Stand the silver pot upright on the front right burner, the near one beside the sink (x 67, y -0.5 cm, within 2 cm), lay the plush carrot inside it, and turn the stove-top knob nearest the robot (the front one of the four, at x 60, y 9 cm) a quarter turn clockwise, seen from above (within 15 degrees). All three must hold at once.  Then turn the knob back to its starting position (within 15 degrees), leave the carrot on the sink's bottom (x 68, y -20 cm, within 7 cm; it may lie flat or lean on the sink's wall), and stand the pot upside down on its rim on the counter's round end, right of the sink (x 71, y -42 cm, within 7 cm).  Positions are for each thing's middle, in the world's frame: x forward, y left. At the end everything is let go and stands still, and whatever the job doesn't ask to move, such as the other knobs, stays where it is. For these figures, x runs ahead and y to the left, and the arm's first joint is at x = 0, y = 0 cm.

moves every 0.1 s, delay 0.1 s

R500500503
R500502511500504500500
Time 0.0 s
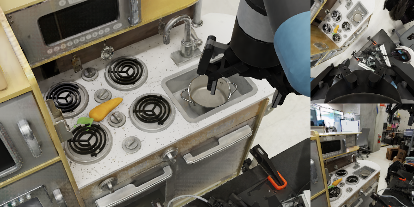C554 R533627344499600503597502475085

R499504523500508501500
R499507536500513502500
R500511548500516502500
R501516558499520502500
R501522567499524503500
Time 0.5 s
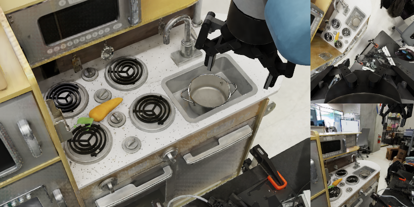C554 R533631360498600504590504457085

R502529575499527504500
R504537581499529504500
R506546584498530504500
R508555585498532504500
R510564584498533504500
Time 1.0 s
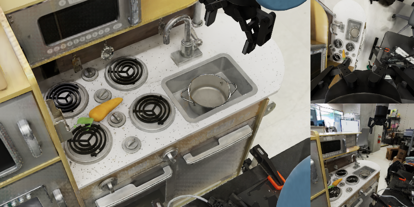C554 R534647397493600504562508422085

R512572582498534504500
R513580577498533504500
R514586571497533505500
R515591564497532505500
R516593556497532505500
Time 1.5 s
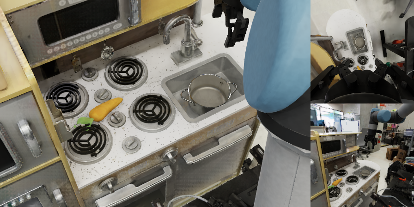C554 R540683431489599506514507401085

R516593547497530504500
R515590538497528504500
R513586530497525504500
R512579522497523504500
R510569515497520503500
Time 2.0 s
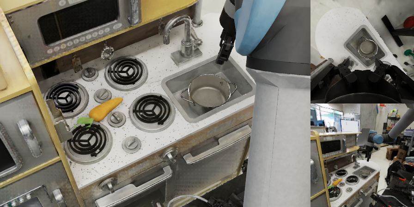C554 R546722449486599508471503404085

R509557510498516503500
R506543506498511502500
R504527502499507501500
R502513500499503500500
R501505498
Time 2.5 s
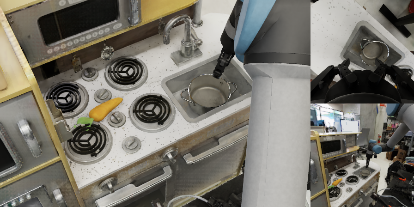C554 R549738452485598509455501411085

R500504498
R500503497
R500503498
R500503498
R500502499
hold
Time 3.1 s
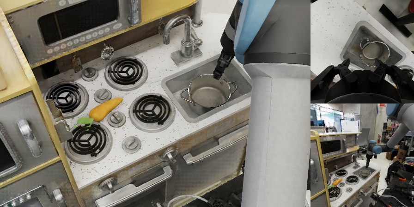C554 R549739452485599508455501411085

hold
hold
R500504500500500500460
R499508500500500500460
R499511501500500500460
R499511502500500500460
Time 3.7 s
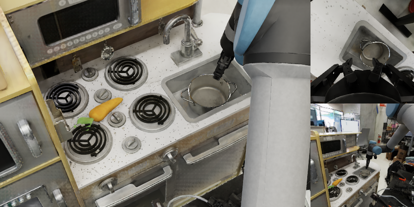C554 R549741452485599508455500411052

R498510503500500500470
R498510503500500500482
R497512503500500500495
R497514503
R497512503
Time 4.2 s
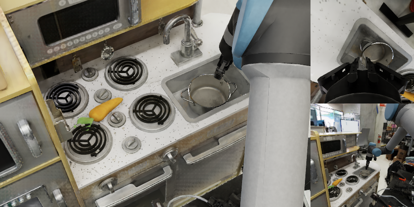C554 R548747453485599507455500411022

R496512502
R496513502
R495516502
R496516503
R496513503
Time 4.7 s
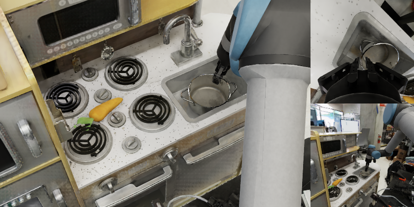C554 R547753453485599507455500411022

R496509502
R497504502
R497502501
R498500501
R498500501
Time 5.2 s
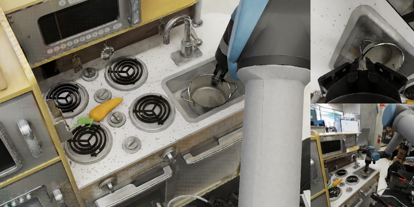C554 R547756453485599507455500411022

R498500501501500500478
R498500501501500500478
R499500500500500500481
R499499499500500500493
R499499500500500500493
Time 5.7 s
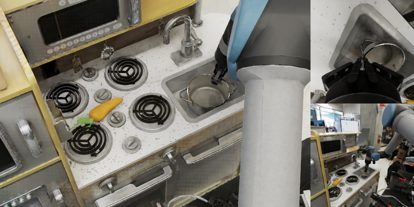C554 R547756454485599508455500411008

R500499500500500500493
hold
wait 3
R500494499
R500488499
R500483500
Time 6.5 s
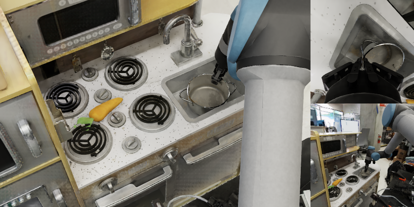C554 R547755454485599508455500411007

R500484501
R500483501
R500482501
R500479501
R500482501
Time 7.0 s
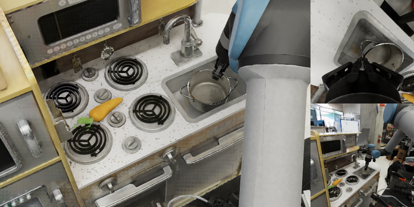C554 R547748453485599507455500411007

R500482501
R500482501
R500479501
R500482501
R500481501
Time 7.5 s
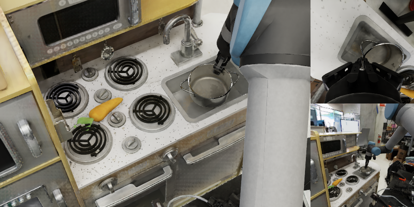C554 R547741453485599508455500411007

R500481501
R500479501
R500482501
R500482501
R500481501
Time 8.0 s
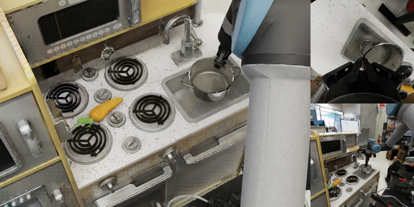C554 R547735453485599507455500411007

R500479501
R500482501
R500488501
R500493500
R500495500
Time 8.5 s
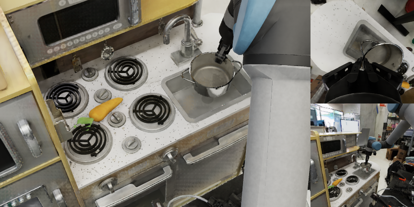C554 R547730453485599507455500411007

R500495501
R500496502
R500496502
R500497501
R500498501
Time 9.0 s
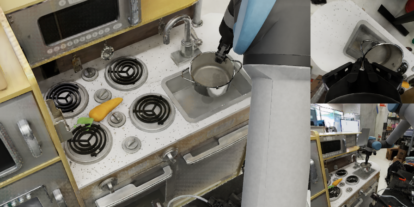C554 R547730454485599508455500411007

hold
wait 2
R470500490
R408501464
R357501435
R395501448
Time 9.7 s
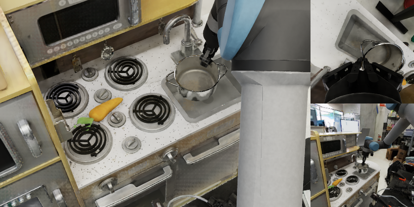C554 R520730443485599508455500411007

R431500460
R475500484
R481500488
hold
hold
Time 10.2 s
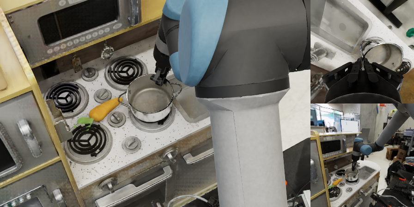C554 R503730433485599508455500411006

hold
R502505500
R502510501
R502512501
R502511501
R502509500
R502509500
R502507500
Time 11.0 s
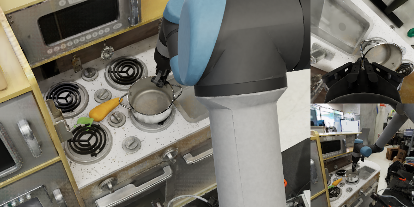C554 R503733433485598508455500411006

R502505500
R502504500500500500540
R501504499500500500540
R501503499500500500539
R501502499499500500526
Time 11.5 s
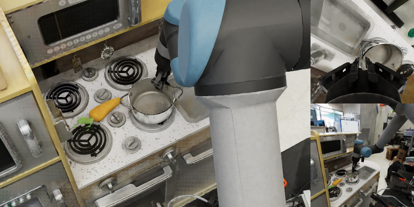C554 R503734433485598509455501411032

R500501499499500500514
hold
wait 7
R501494499
R502488499
R503483499
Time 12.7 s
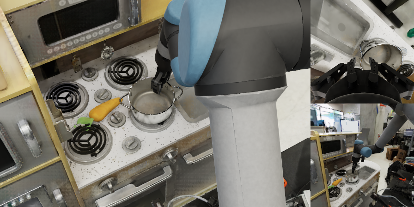C554 R504733433485599507455500411046

R502487500
R503486499501500500519
R503485499501500500519
R504481498501500500517
R504486499500500500505
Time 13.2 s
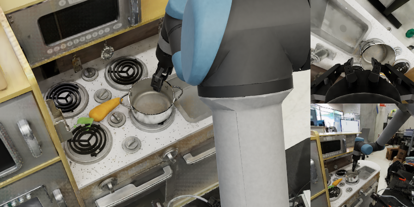C554 R504727432485599508455500411065

R505486497
R505486495
R505482494
R504486496
R503491499
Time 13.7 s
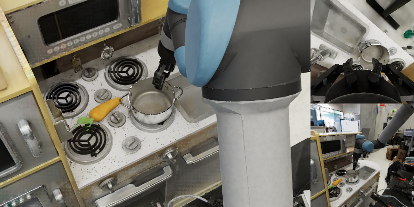C554 R506722429485599507455500411065

R503496501
R502497501
R502497501
R502497501
R502497501
R501498501
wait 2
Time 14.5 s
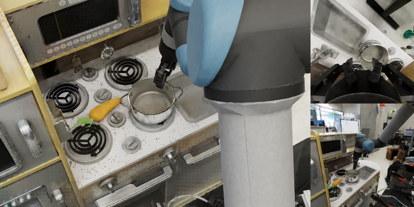C554 R506721429485599508455500411065

hold
R497500499501498500500
R487501497503492499500
R474502493505483498500
R460504488507474497500
R450507482508468496500
R443509478510463495500
R440509474511460494500
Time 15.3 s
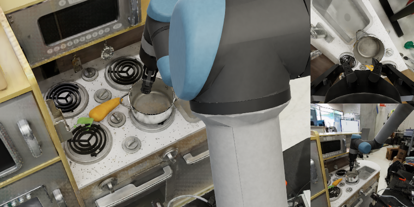C554 R489721424485598513493512401065

R440510471511459494500
R442509470510461494500
R447509470509465495500
R455508472508470495500
R466507477507476496500
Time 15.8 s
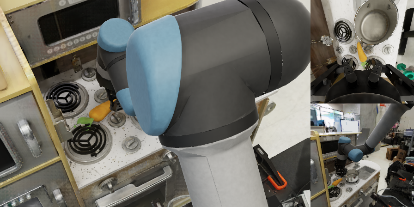C554 R464723412483596520550526417065

R479506485504485497500
R490506492501493499500
R497505496
R499505497
R500504498
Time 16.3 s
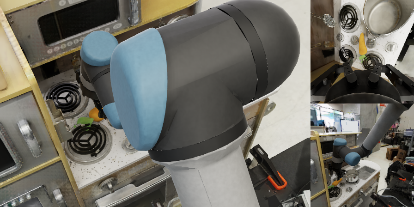C554 R459724409482596521560528425065

R500504498
R500504498
R500503499
hold
hold
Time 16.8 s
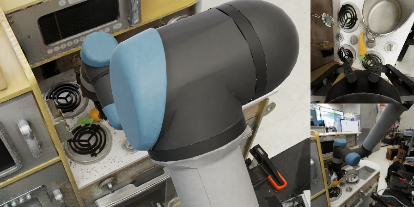C554 R459725408482596521561528425065

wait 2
R500506502500500499491
R500511503500499499491
R500516505500499499492
R500514505
R500514506
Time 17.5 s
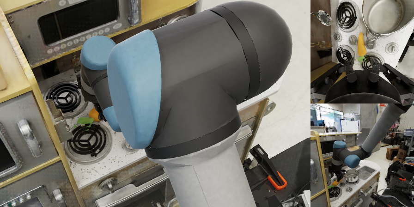C554 R459730409483596521562527426056

R501514506500499500500
R501515506
R502514506
R501513507497499498500
R501513509494499495500
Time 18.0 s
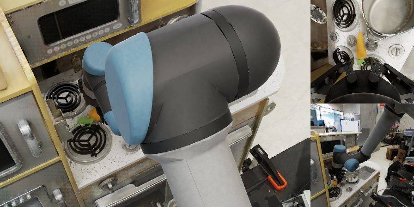C554 R459736411484597520563526427056

R500511509493498494500
R501512509491499492500
R500512508489498491500
R499512507492499493500
R499510504497499497500
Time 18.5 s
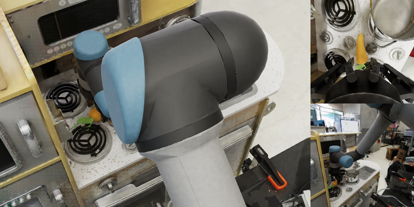C554 R459742415495600505567507426056

R499509501
R499509501
R499506501
R500502501
hold
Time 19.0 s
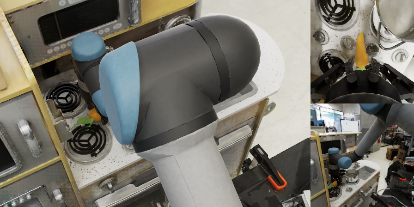C554 R459745415496600505567507426056

hold
R500499501500500500460
R500499501500500500460
R500499501500500500460
R500498500500500501460
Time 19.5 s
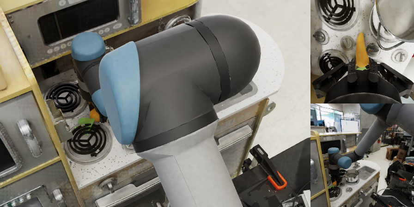C554 R459745414496600505567506426033

R500499500500500501467
R501498499500500500467
R501499500500500500467
hold
hold
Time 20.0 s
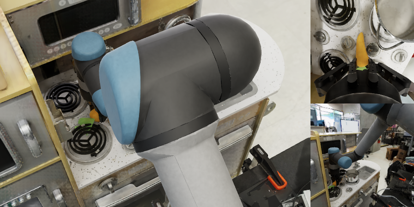C554 R459745414495600505567507426033

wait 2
R499493499504501503490
R499487498507501506490
R499483498509500508490
R498483498508500508490
R498483498508501507490
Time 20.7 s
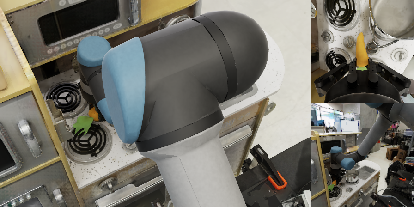C554 R458741413489599513566517427033

R497482497508502507490
R498486499506501505490
R498486498504501504490
R498486498504502503490
R497482496504503503490
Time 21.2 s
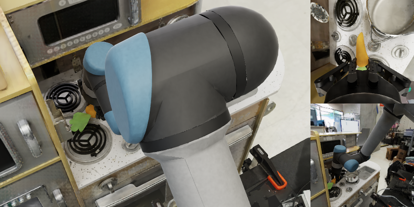C554 R457734412480595522563530428033

R496482496505503503490
R497487498503502502490
R499488497
R499487496500502500490
R500483494500503500490
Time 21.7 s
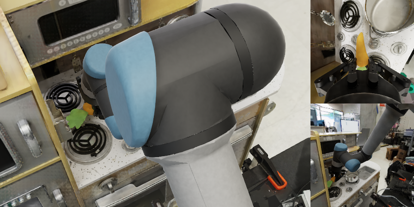C554 R457728410479594527559534427033

R499483494499503500490
R500488496
R500488495499502499490
R501488494
R501484492499503499490
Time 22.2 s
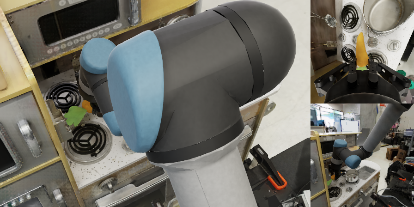C554 R457723408480595526557533424033

R501484493499503499490
R500488495499503499490
R500494498
hold
hold
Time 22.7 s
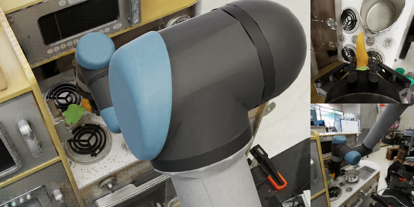C554 R458719406482595525554531422033

hold
R509500504497502501490
R533502515489508503490
R562501527480516507490
R581497532475521511490
R579492528476522513490
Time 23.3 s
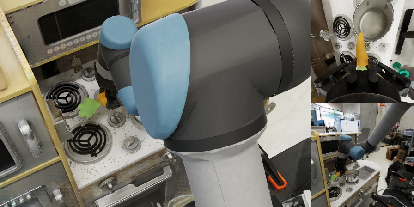C554 R475719413478597509540517410033

R558491519483517510490
R528494510492509505490
R508497504
R500499502
R500499502
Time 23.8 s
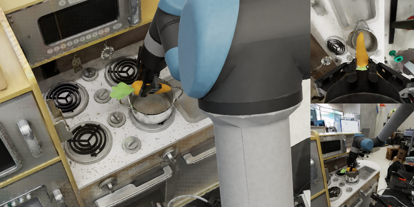C554 R490717418470595498525506403033

R500499502
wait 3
R500506501
R500512501
R500517501
R500514500
R500515499
R501516499
R500520499
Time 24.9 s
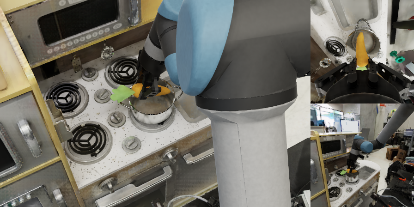C554 R490723418470595499525506403033

R500516498
R500517498500500498490
R500517498
R499517498500500497490
R499515498501500495490
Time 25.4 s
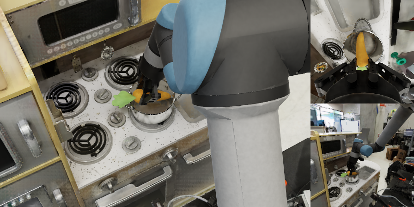C554 R490729418472596499525507403033

R499514498502500492490
R499516497502499491490
R498515497502499491490
R498511497501500494490
R499506498500500497490
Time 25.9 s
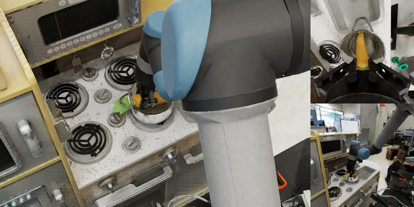C554 R489734418484599503526507404033

R499504498500500500517
R499504498500500500517
R500504498500500500517
R500504497499500499510
R500503498
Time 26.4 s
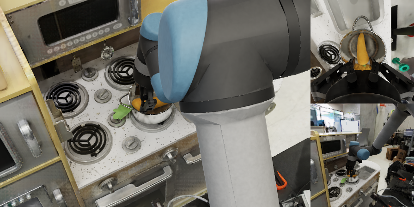C554 R489735418484599503526507404050

R500502499
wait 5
R500494500
R500488500
R500482500
R500487500
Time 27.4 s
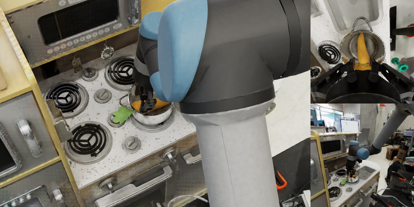C554 R489732418484599502526506404050

R500486500500500500473
R500485500500500500473
R500480500500500500475
R500486501501500500491
R500486501
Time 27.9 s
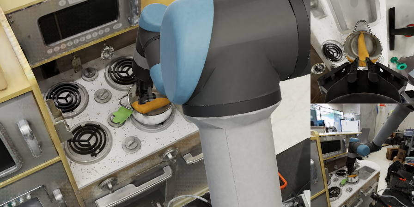C554 R489727418484599502526506404023

R500484501
R499479500
R499485500
R499492500
R500496500
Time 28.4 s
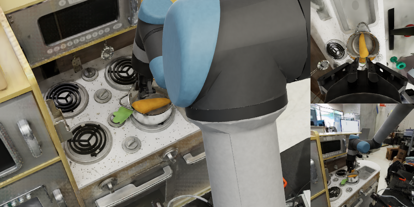C554 R489722418484599502526506404023

R500496500
R500497500
R500497500
R500498500
hold
hold
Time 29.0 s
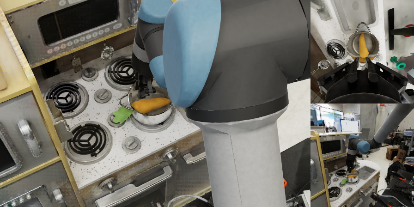C554 R489722418484599503526507404023

hold
R497501493500495499500
R491504474501484495500
R485508451501470491500
R483509436501462488500
R486508438501462489500
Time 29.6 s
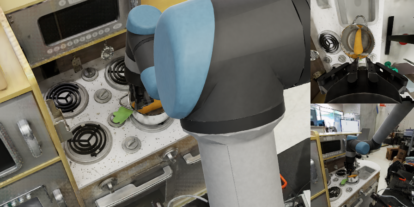C554 R485724403493600500554504416023

R491505456501473492500
R496502479500486497500
R499500495500497499500
hold
hold
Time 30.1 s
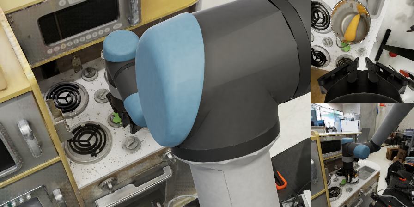C554 R483725392500600500572500431023

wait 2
R499506501
R499512501500499500500
R500517501
R500515500
R500515500
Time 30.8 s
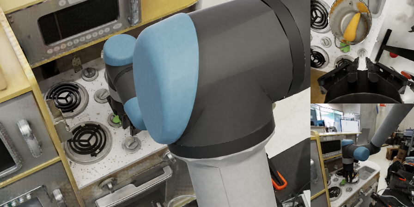C554 R483729392500600500573500431023

R500515500
R500516501500499500500
R500514501
R500513500
R500509500
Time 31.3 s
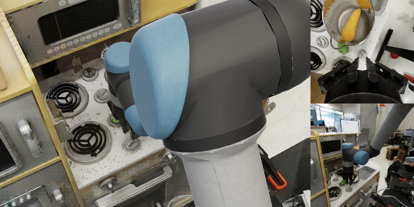C554 R483734392500600501573500432023

R500509500
R500509500
R500511500
R500510500
R500509500
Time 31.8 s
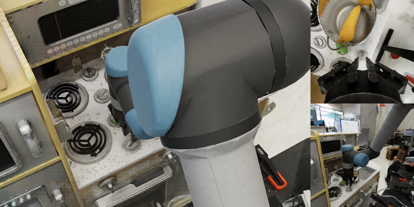C554 R483737393500600501573500432023

R500509500
R500508500
R500508500
R500507500
R500507500
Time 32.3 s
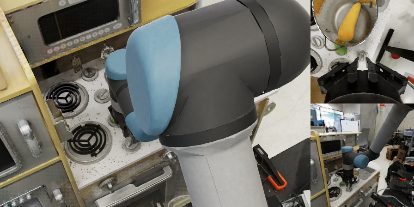C554 R483739393500600501573500432023

R500506500
R500506500
R500506500
R500506500
R500506500
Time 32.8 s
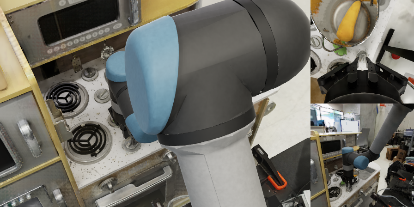C554 R483741393500600501573500432023

R500505500
R500505500
R500505499
R500506499
R500506500
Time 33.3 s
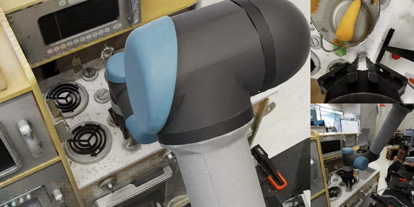C554 R483742393500600501573501432023

R500507499
R500506499
R501505499
R501504499
R501503499
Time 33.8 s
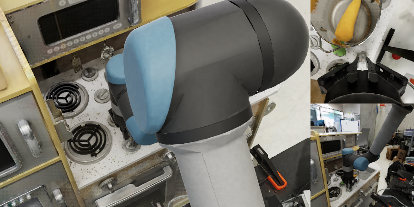C554 R483743393500600501573500432023

R501503499
R501503499499500500492
R500503499499500500492
R500502500500500500493
hold
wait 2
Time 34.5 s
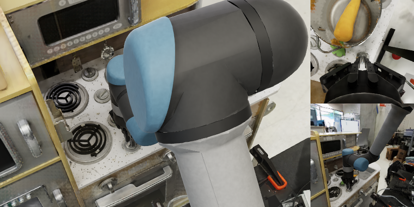C554 R483743393500600500573500432015

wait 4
R500500500500517500500
R500500500500534500500
R500500500500547500500
R500500500500547500500
R500500500500547500500
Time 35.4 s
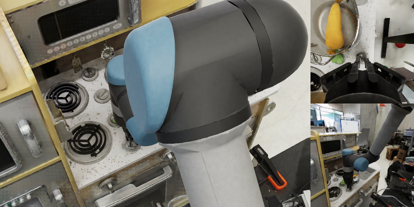C554 R483743392500600500533500406015

R500500500500548500500
R500500500500548500500
R500500500500547500500
R500500500500547500500
R500500500500547500500
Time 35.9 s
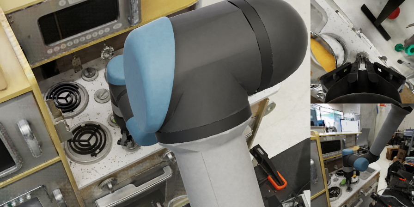C554 R483743392500600500460500408015

R500500500500547500500
R500500500500547500500
R500500500500530500500
R500500500500513500500
hold
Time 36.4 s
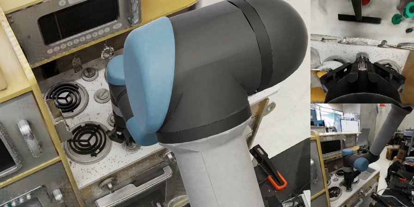C554 R483743392500600500417500444015

hold
R500499500500493500500
R500500500500486500500
R500500500500488500500
R500499500500495500500
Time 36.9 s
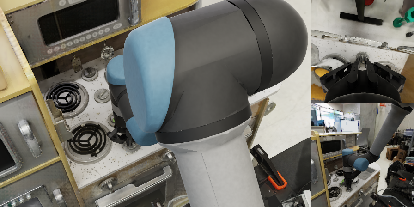C554 R483744392500600500425500434015

hold
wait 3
R500499501500483500500
R500499501500465500500
R499499501500452500500
R500499500500453500500
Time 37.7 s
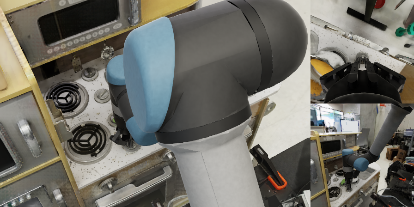C554 R483743392500600500451500413015

R500499500500453500500
R500499500500453500500
R500499501500453500500
R500499501500453500500
R500499501500453500500
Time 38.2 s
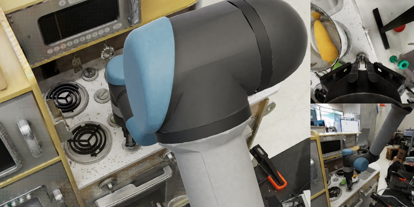C554 R483743392500600500523500403015

R500499501500452500500
R500499501500453500500
R500499501500453500500
R500499500500470500500
R500499500500487500500
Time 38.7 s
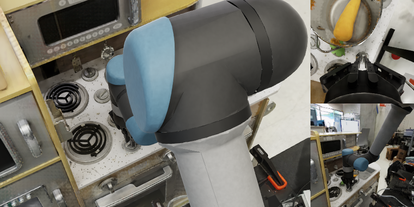C554 R483743392500600500581500442015

hold
hold
R500499501500500500511
R500499501500500500511
R500499501500500500510
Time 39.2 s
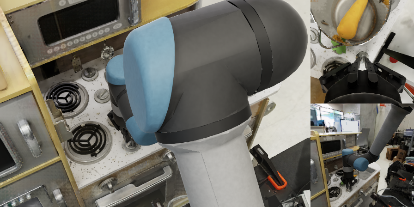C554 R483743392500600500581500442026

hold
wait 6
R500494500
R500488500
R500484500
R500488499
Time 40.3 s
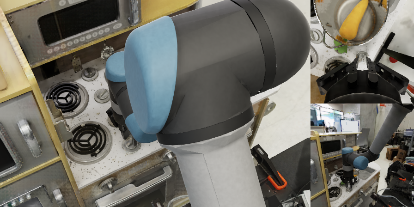C554 R483740393500600500581500442026

R501488499500500500517
R501487499500500500517
R501484499500500500515
R500489498
R500489498
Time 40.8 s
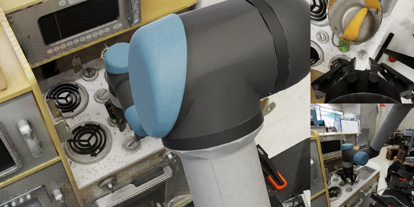C554 R483733393500600500581500442043

R501488498
R501484498
R501488498
R500488498
R500488498
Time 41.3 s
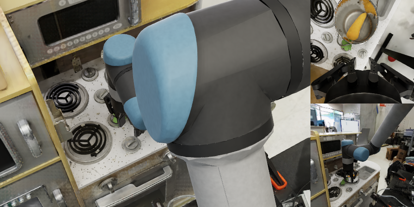C554 R483728393500600500581500441043

R500485499
R500489498
R500494499
hold
hold
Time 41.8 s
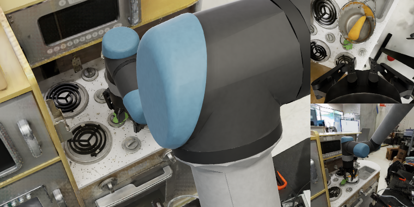C554 R483723393500600500581500441043

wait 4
R503501505500503500500
R510501522500513500500
R520501543500525500500
R529502559500534500500
R535502562500536500500
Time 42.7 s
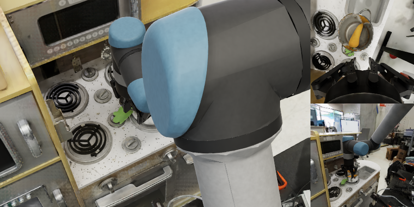C554 R488723405500600500564500423043

R534503554500533500500
R525503537499523500500
R513503517499511500500
R504503505
R502503500
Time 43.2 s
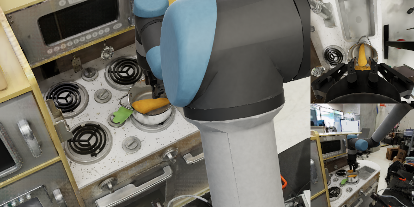C554 R498723420500600500537500407043

R501503500
R501503500
R501502500
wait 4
R500507500500499500500
R499513500
R499517500500497500500
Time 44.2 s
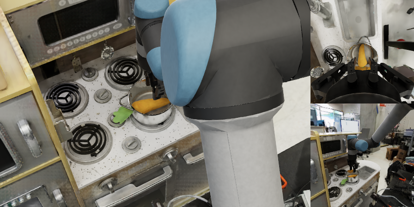C554 R498725420500600500538500407043

R499512500
R499512500
R499514500
R499517500
R499513500
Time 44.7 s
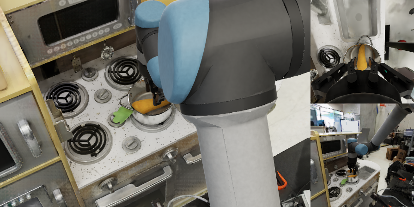C554 R498732420500600500539500408043

R498512500
R498513500
R499515500
R499513500
R499511500
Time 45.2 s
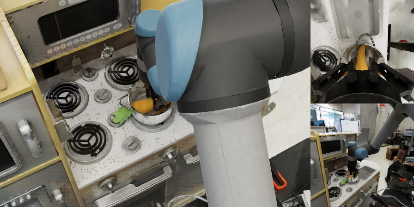C554 R498738420500600500539500408043

R499506501
R499502501
hold
hold
R499500500500500500460
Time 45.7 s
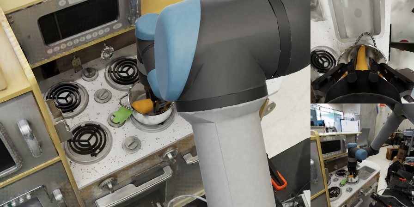C554 R498740420500600500539500408043

R499500500500500500460
R499500500500500500460
R499500500500500500475
R499500499500500500476
R499500499500500500476
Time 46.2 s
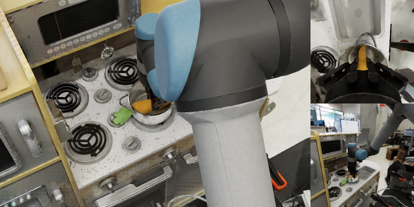C554 R498739420500600500539500408024

R500500499500500500476
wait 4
R500494500
R500488500
R500483500
R500487501
R500487501
R500485501
R500480501
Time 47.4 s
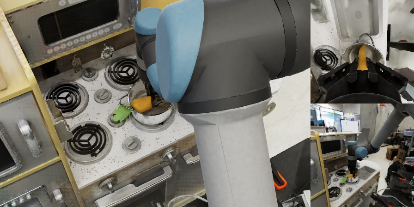C554 R498734420500600500539500408024

R500486501
R500486500
R500485500
R500481500
R500487501
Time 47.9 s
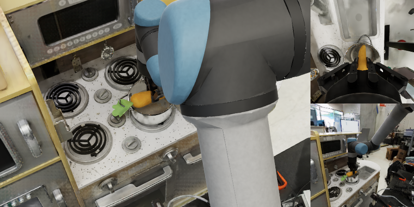C554 R498728420500600500539500408024

R500486501
R500484501
R500480501
R500486501
R500492501
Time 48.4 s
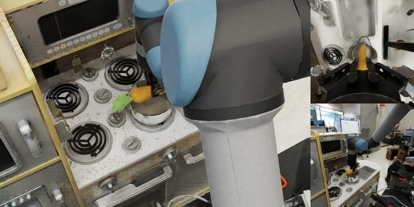C554 R498722420500600500539500408024

R500496501
R500496501
R500497501
hold
hold
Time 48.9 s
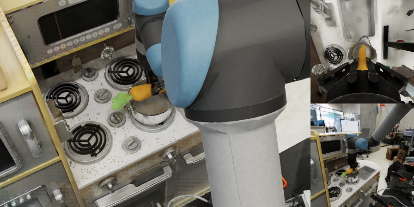C554 R498721420500600500539500408024

hold
R524501518
R580505553
R636508579
R605508556
R576507533
R529506509
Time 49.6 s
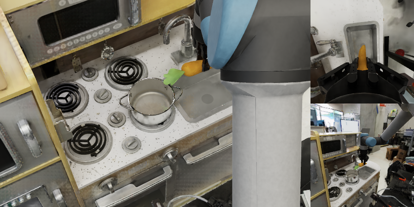C554 R534722442500600501540501408024

R523505508
R501504498
R501504499
R501504498
R501504499
R501503499
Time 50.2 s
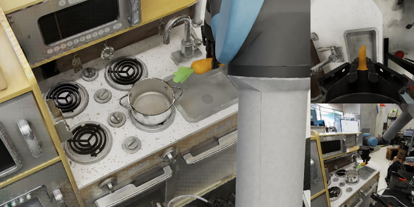C554 R540723444500600500539500408024

R501502500
hold
hold
R500507500
R500513499
R500517499
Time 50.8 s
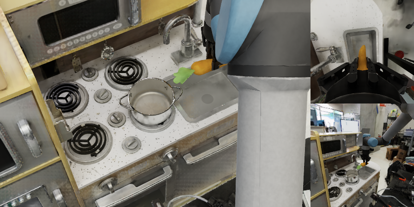C554 R540725444500600500539500408024

R500517500
R500517500
R500517500
R500516500
R500516500
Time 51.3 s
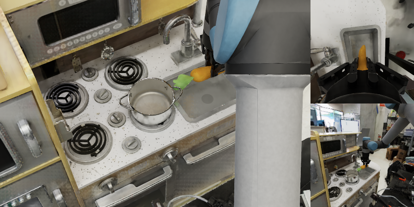C554 R540733444500600500539500408024

R500516500
R500516500
R500516501
R501516501
R501516501
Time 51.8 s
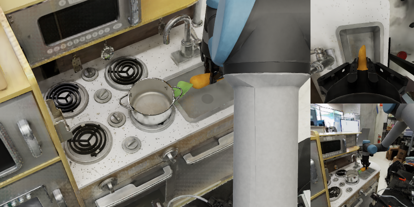C554 R540739443500600500539500408024

R500516501
R500516501
R500515501
R500515501
R500516501
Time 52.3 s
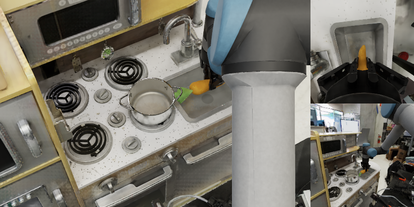C554 R540747443500600500539500408024

R500517501
R500516501
R500516501
R500516501
R500517501
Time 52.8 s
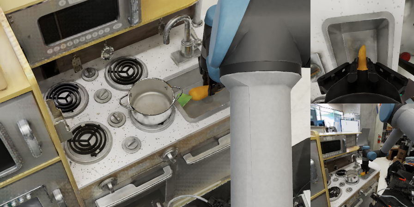C554 R540755443500600500539500408024

R500514501
R500512501
R500510501
R500507502
R500503501
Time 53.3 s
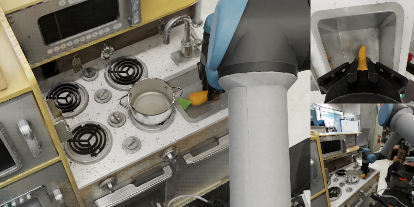C554 R540760443500600500539500408024

R500500501500500500522
R500500501500500500522
R500499501500500500522
R500500501500500500514
hold
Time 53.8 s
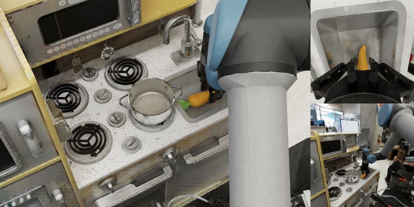C554 R540761443500600500539500408046

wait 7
R500493500
R500487500
R500482500
R500482500
R500482500
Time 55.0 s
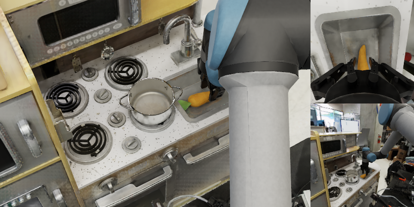C554 R540756443500600499539500408046

R500481500
R500485500
R501485498501496500480
R501484497501491500480
R501481496501488500482
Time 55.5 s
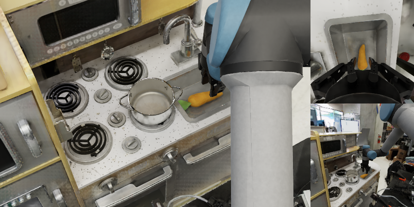C554 R540750443500600500543500410029

R501481496500485500500
R502482495500483500500
R502486496500486500500
R502486495501486500500
R502485494500485500500
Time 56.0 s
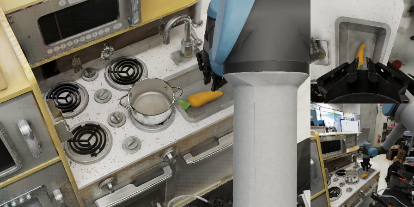C554 R541744441500600500562500422026

R502485495500486500500
R502486496500486500500
R502485495501485500500
R502486495501486500500
R502485495501486500500
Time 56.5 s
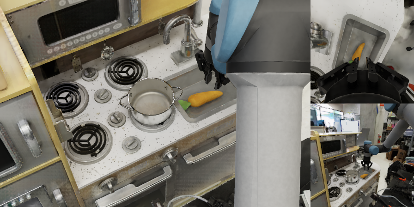C554 R542738438500600500579500439026

R502485495500484500500
R501486495500485500500
R501486495500486500500
R502485494501485500500
R502486495501486500500
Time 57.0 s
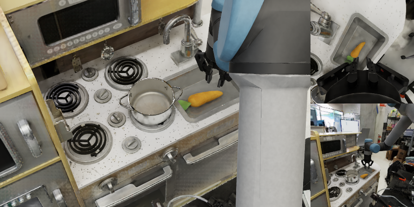C554 R542733436500600500591500459026

R502486495500486500500
R502485495500485500500
R502486495500486500500
R501492497501492500500
R500496499
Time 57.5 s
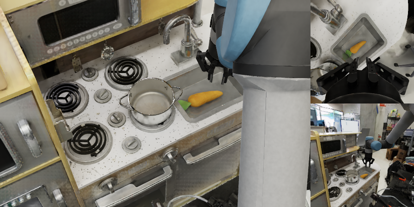C554 R543729433500600500598500478026

R500497500
R500497500
R500497500
R500497500
R500498501
hold
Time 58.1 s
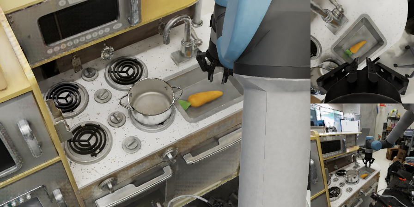C554 R543728433500600500598500478026

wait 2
R500501499499500501500
R498504497497498502500
R496509493494494505500
R493515489491491508500
R492519485488488512500
R490521482486487515500
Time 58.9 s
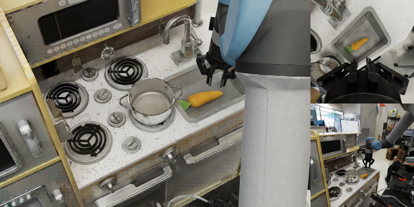C554 R541732430492599490599507487026

R488521479485485518500
R485519477485485522500
R484516476486485525500
R483511477487486528500
R483507479488488530500
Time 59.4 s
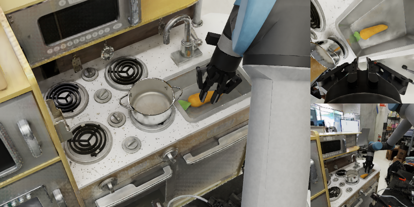C554 R535738421468588466593536504026

R482501483489491532500
R483497487491495534500
R485493493494498534500
R488490498496501533500
R490488504498504531500
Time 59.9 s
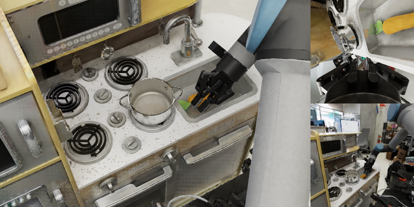C554 R528735415431553451559581505026

R492488509499507529500
R495489513501509527500
R498490516502511524500
R501491517502512520500
R503493518502512516500
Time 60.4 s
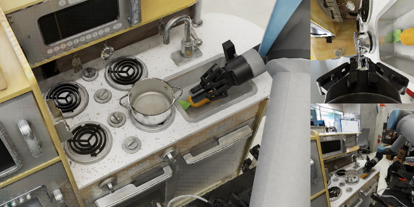C554 R526729421410521463522597501026

R504496517502510513500
R504498515502509510500
R503500511501507507500
R502501506500505504500
R501503502
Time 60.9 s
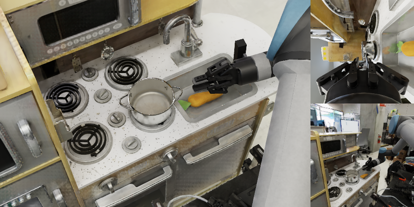C554 R527726427404509475509600502026

R500503500
R500504499
R500503499
R500503500
hold
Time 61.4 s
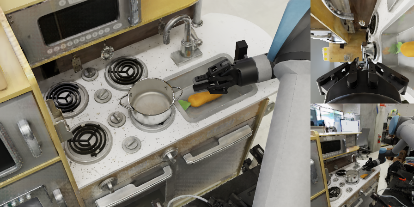C554 R527727427403508476508600502026

hold
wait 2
R495503498
R490506496500501500500
R486509495500502500500
R485509495500503500500
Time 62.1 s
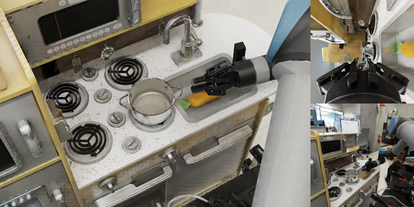C554 R525729426403508477508600501026

R484505496
R484502496
R483500497
R484500497
R486499498
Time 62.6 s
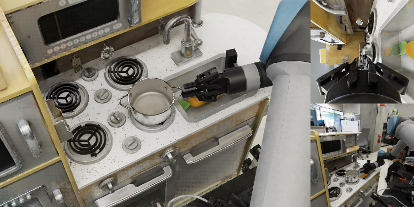C554 R519732425402508479507600501026

R489498499
R493497500
R496497501
R499496501
R499496501
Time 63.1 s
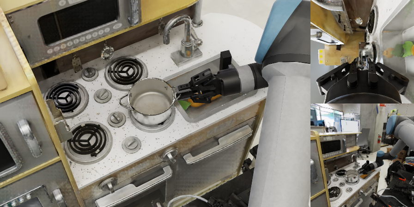C554 R516732424402508479508600501026

R499497501501500500474
R499497501501500500474
R499498500501500500476
R499498500500500500492
R499499500500500500495
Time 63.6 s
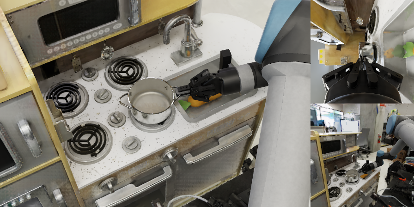C554 R515731424402508479508600502005

R500499500500500500495
R500500500500500500495
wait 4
R501495500
R502489501500500499495
R503484501
R503486501
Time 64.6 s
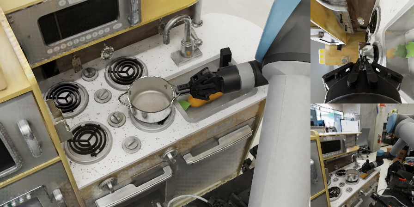C554 R516728424403508479508600502005

R505487501502499495495
R507487501503498490495
R508485502503497486495
R506490502502498491495
R506490502502498492495
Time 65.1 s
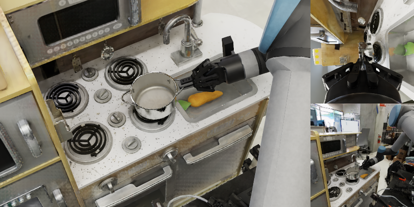C554 R518722425405522477521598505005

R506490501502498492495
R508486502502498489495
R506488502502498491495
R506488502503498490495
R506487502503498489495
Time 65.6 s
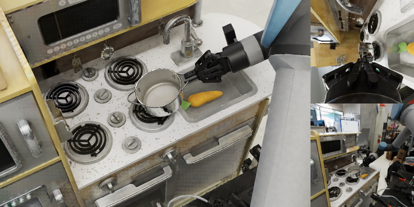C554 R520718426410535475534594510005

R508486502504498487495
R505490501502498492495
R505491501503498490495
R505490502504498486495
R505491502505498487495
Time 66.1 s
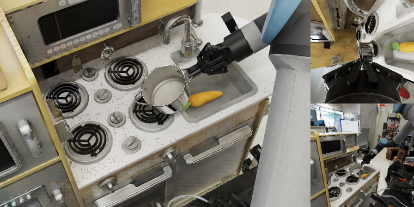C554 R523713427419552475550585516005

R505490502505498487495
R506490502505497486495
R505491502504498488495
R505491502504498488495
R506489503505498486495
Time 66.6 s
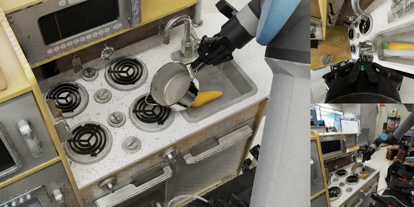C554 R526709428430567476563574523005

R505490502504498487495
R506490502504498487495
R506490502504497486495
R505490503504498488495
R502496501502499495495
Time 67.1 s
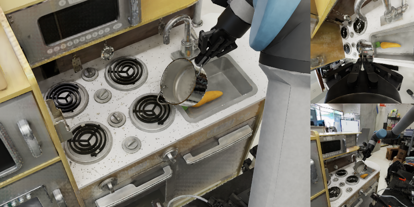C554 R529704429449584479578555531005

hold
hold
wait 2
R507498503503499494495
R512497505505498489495
R515497506506498487495
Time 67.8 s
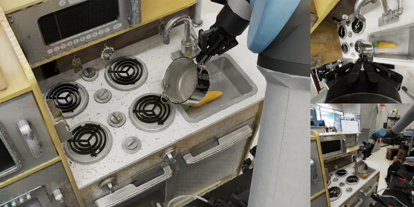C554 R531703430455587482581549533005

R514497506506498487495
R515497506506497487495
R514497506506497487495
R514498505505497487495
R514497505506498486495
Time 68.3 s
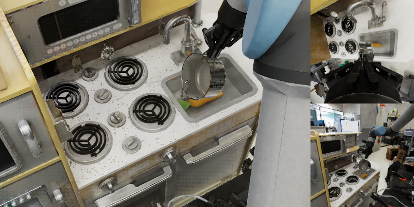C554 R537702433473596489587529540005

R514497505506498486495
R514498506506498487495
R514499506506497487495
R513499506505497487495
R513499506506498486495
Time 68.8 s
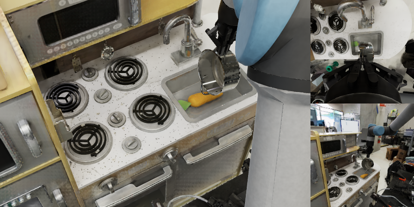C554 R544701436495600498589506545005

R514499507507499485495
R513500506507499487495
R513501507506500487495
R513501507507500487495
R511502506506500487495
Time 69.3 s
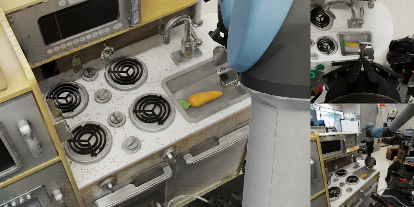C554 R551700439516598508588482545005

R511504505506500487495
R512506506506500486495
R512506506506500487495
R512507506506500487495
R512508506506500486495
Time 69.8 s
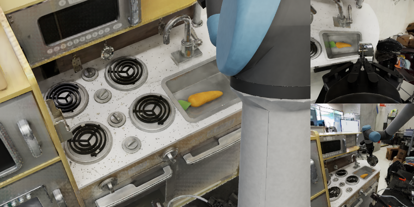C554 R556701442534592518582462542005

R510509505506500487495
R509510504505500489495
R509512505504500490495
R511514506504500489495
R510513505504499490495
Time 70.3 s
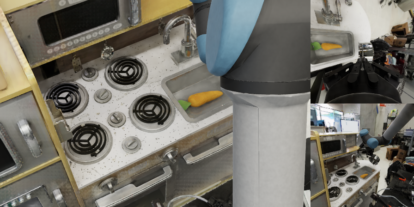C554 R561704445551582527573442537005

R509513505504499491495
R508514505504499491495
R508516505504500491495
R509516505504500490495
R506512504502500493495
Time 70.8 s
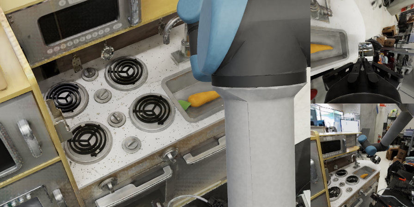C554 R565708448561572532565431533005

R506512504502500493495
R506513505503500493495
R508516506505500490495
R508516506505500490495
R505512504503500493495
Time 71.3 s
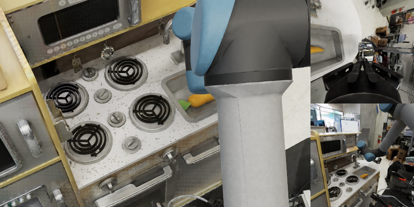C554 R569713450571560537554420527005

R503513504502500494495
R503514505502500493495
R504517507504500491495
R504517507504501491495
R502517507503501492495
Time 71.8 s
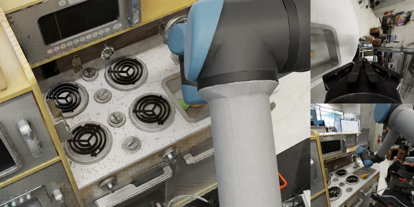C554 R572718453577550539545413522005

R500517506502502493495
R499517507502502494495
R498518507502503494495
R498515505502502495495
R497515504502502495495
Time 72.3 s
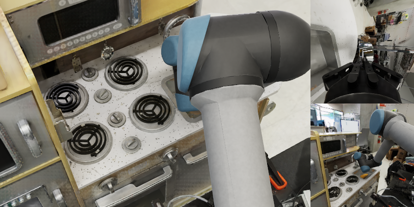C554 R572724457583541538537409517005

R497516505502502495495
R497518507502502494495
R497517505501501496495
R497516504500501497495
R498512501
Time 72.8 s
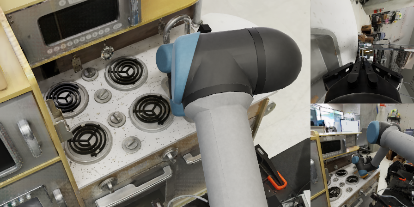C554 R571730459586534537532406513005

R499507500
R499504498500500500514
R499504499500500500513
R499504499500500500513
R499504499
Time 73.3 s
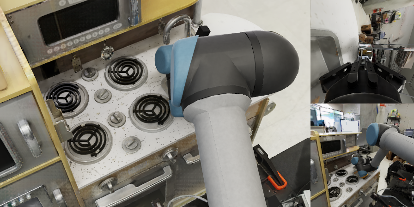C554 R571731460587533537531406513018

R499503499
R499502499
hold
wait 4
R496504498499500501500
R492509497498500503500
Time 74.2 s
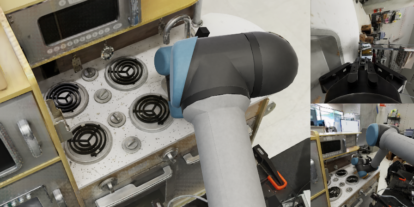C554 R570732459587534537531406513018

R493507497
R495507499499499503500
R496508499499499503500
R496507500499500503500
R497508499499500504500
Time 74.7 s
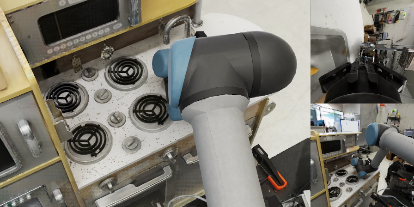C554 R568737458585539536535408516018

R497509500499500504500
R498507501500500503500
R499507501500500503500
R499510501499500503500
R499509500499500503500
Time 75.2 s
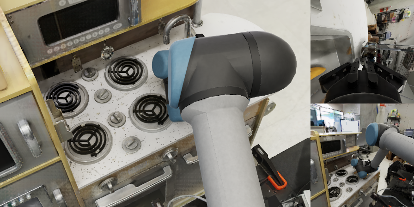C554 R566742457583544536540410518018

R495503499
R490499496
R486498495
R485497494
R489496496
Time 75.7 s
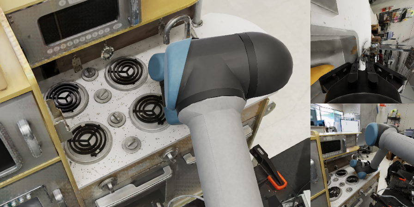C554 R563744456582545535541411518018

R494491495
R498485495
R499481493
R498481493
R498481492
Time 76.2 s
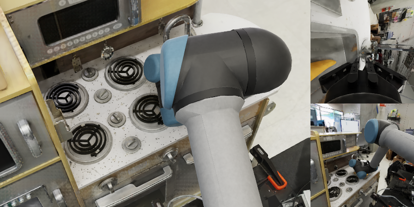C554 R560740452582545535541411518018

R498484494
R499484495501500500540
R499483495501500500540
R499481493501500500540
R499481492501500500540
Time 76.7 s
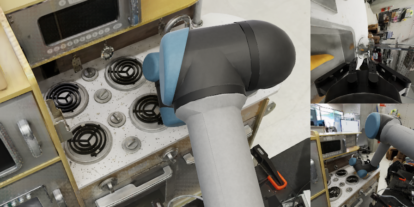C554 R560734448582545535541411518045

R499481492501500501540
R499483494501500501528
R499488498501500501515
R499493500
R499495501
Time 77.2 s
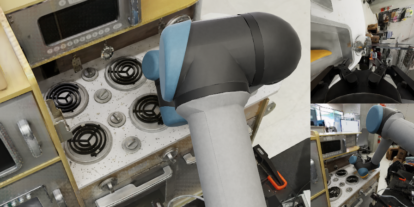C554 R560730446582545535541411518085

R499495501
R500496502
R500496502
R500497501
R500498501
hold
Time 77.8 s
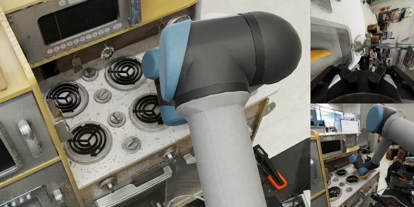C554 R559729446582545535541411518085

hold
hold
hold
hold
hold
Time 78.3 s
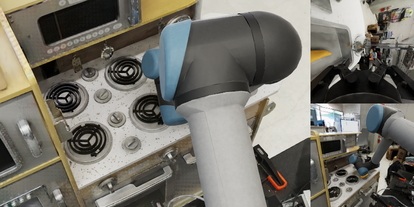C554 R559729446582545535541411518085

hold
hold
hold
hold
hold
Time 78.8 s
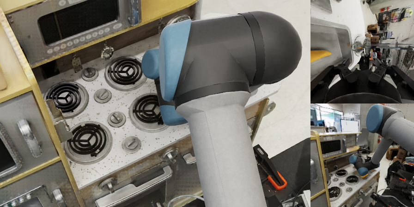C554 R559729446582545535541411518085

hold
hold
hold
hold
hold
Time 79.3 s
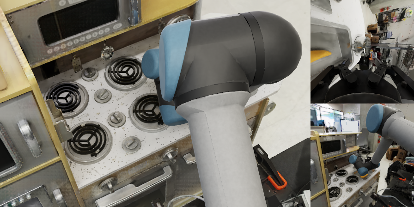C554 R559729446582545535541411518085

done
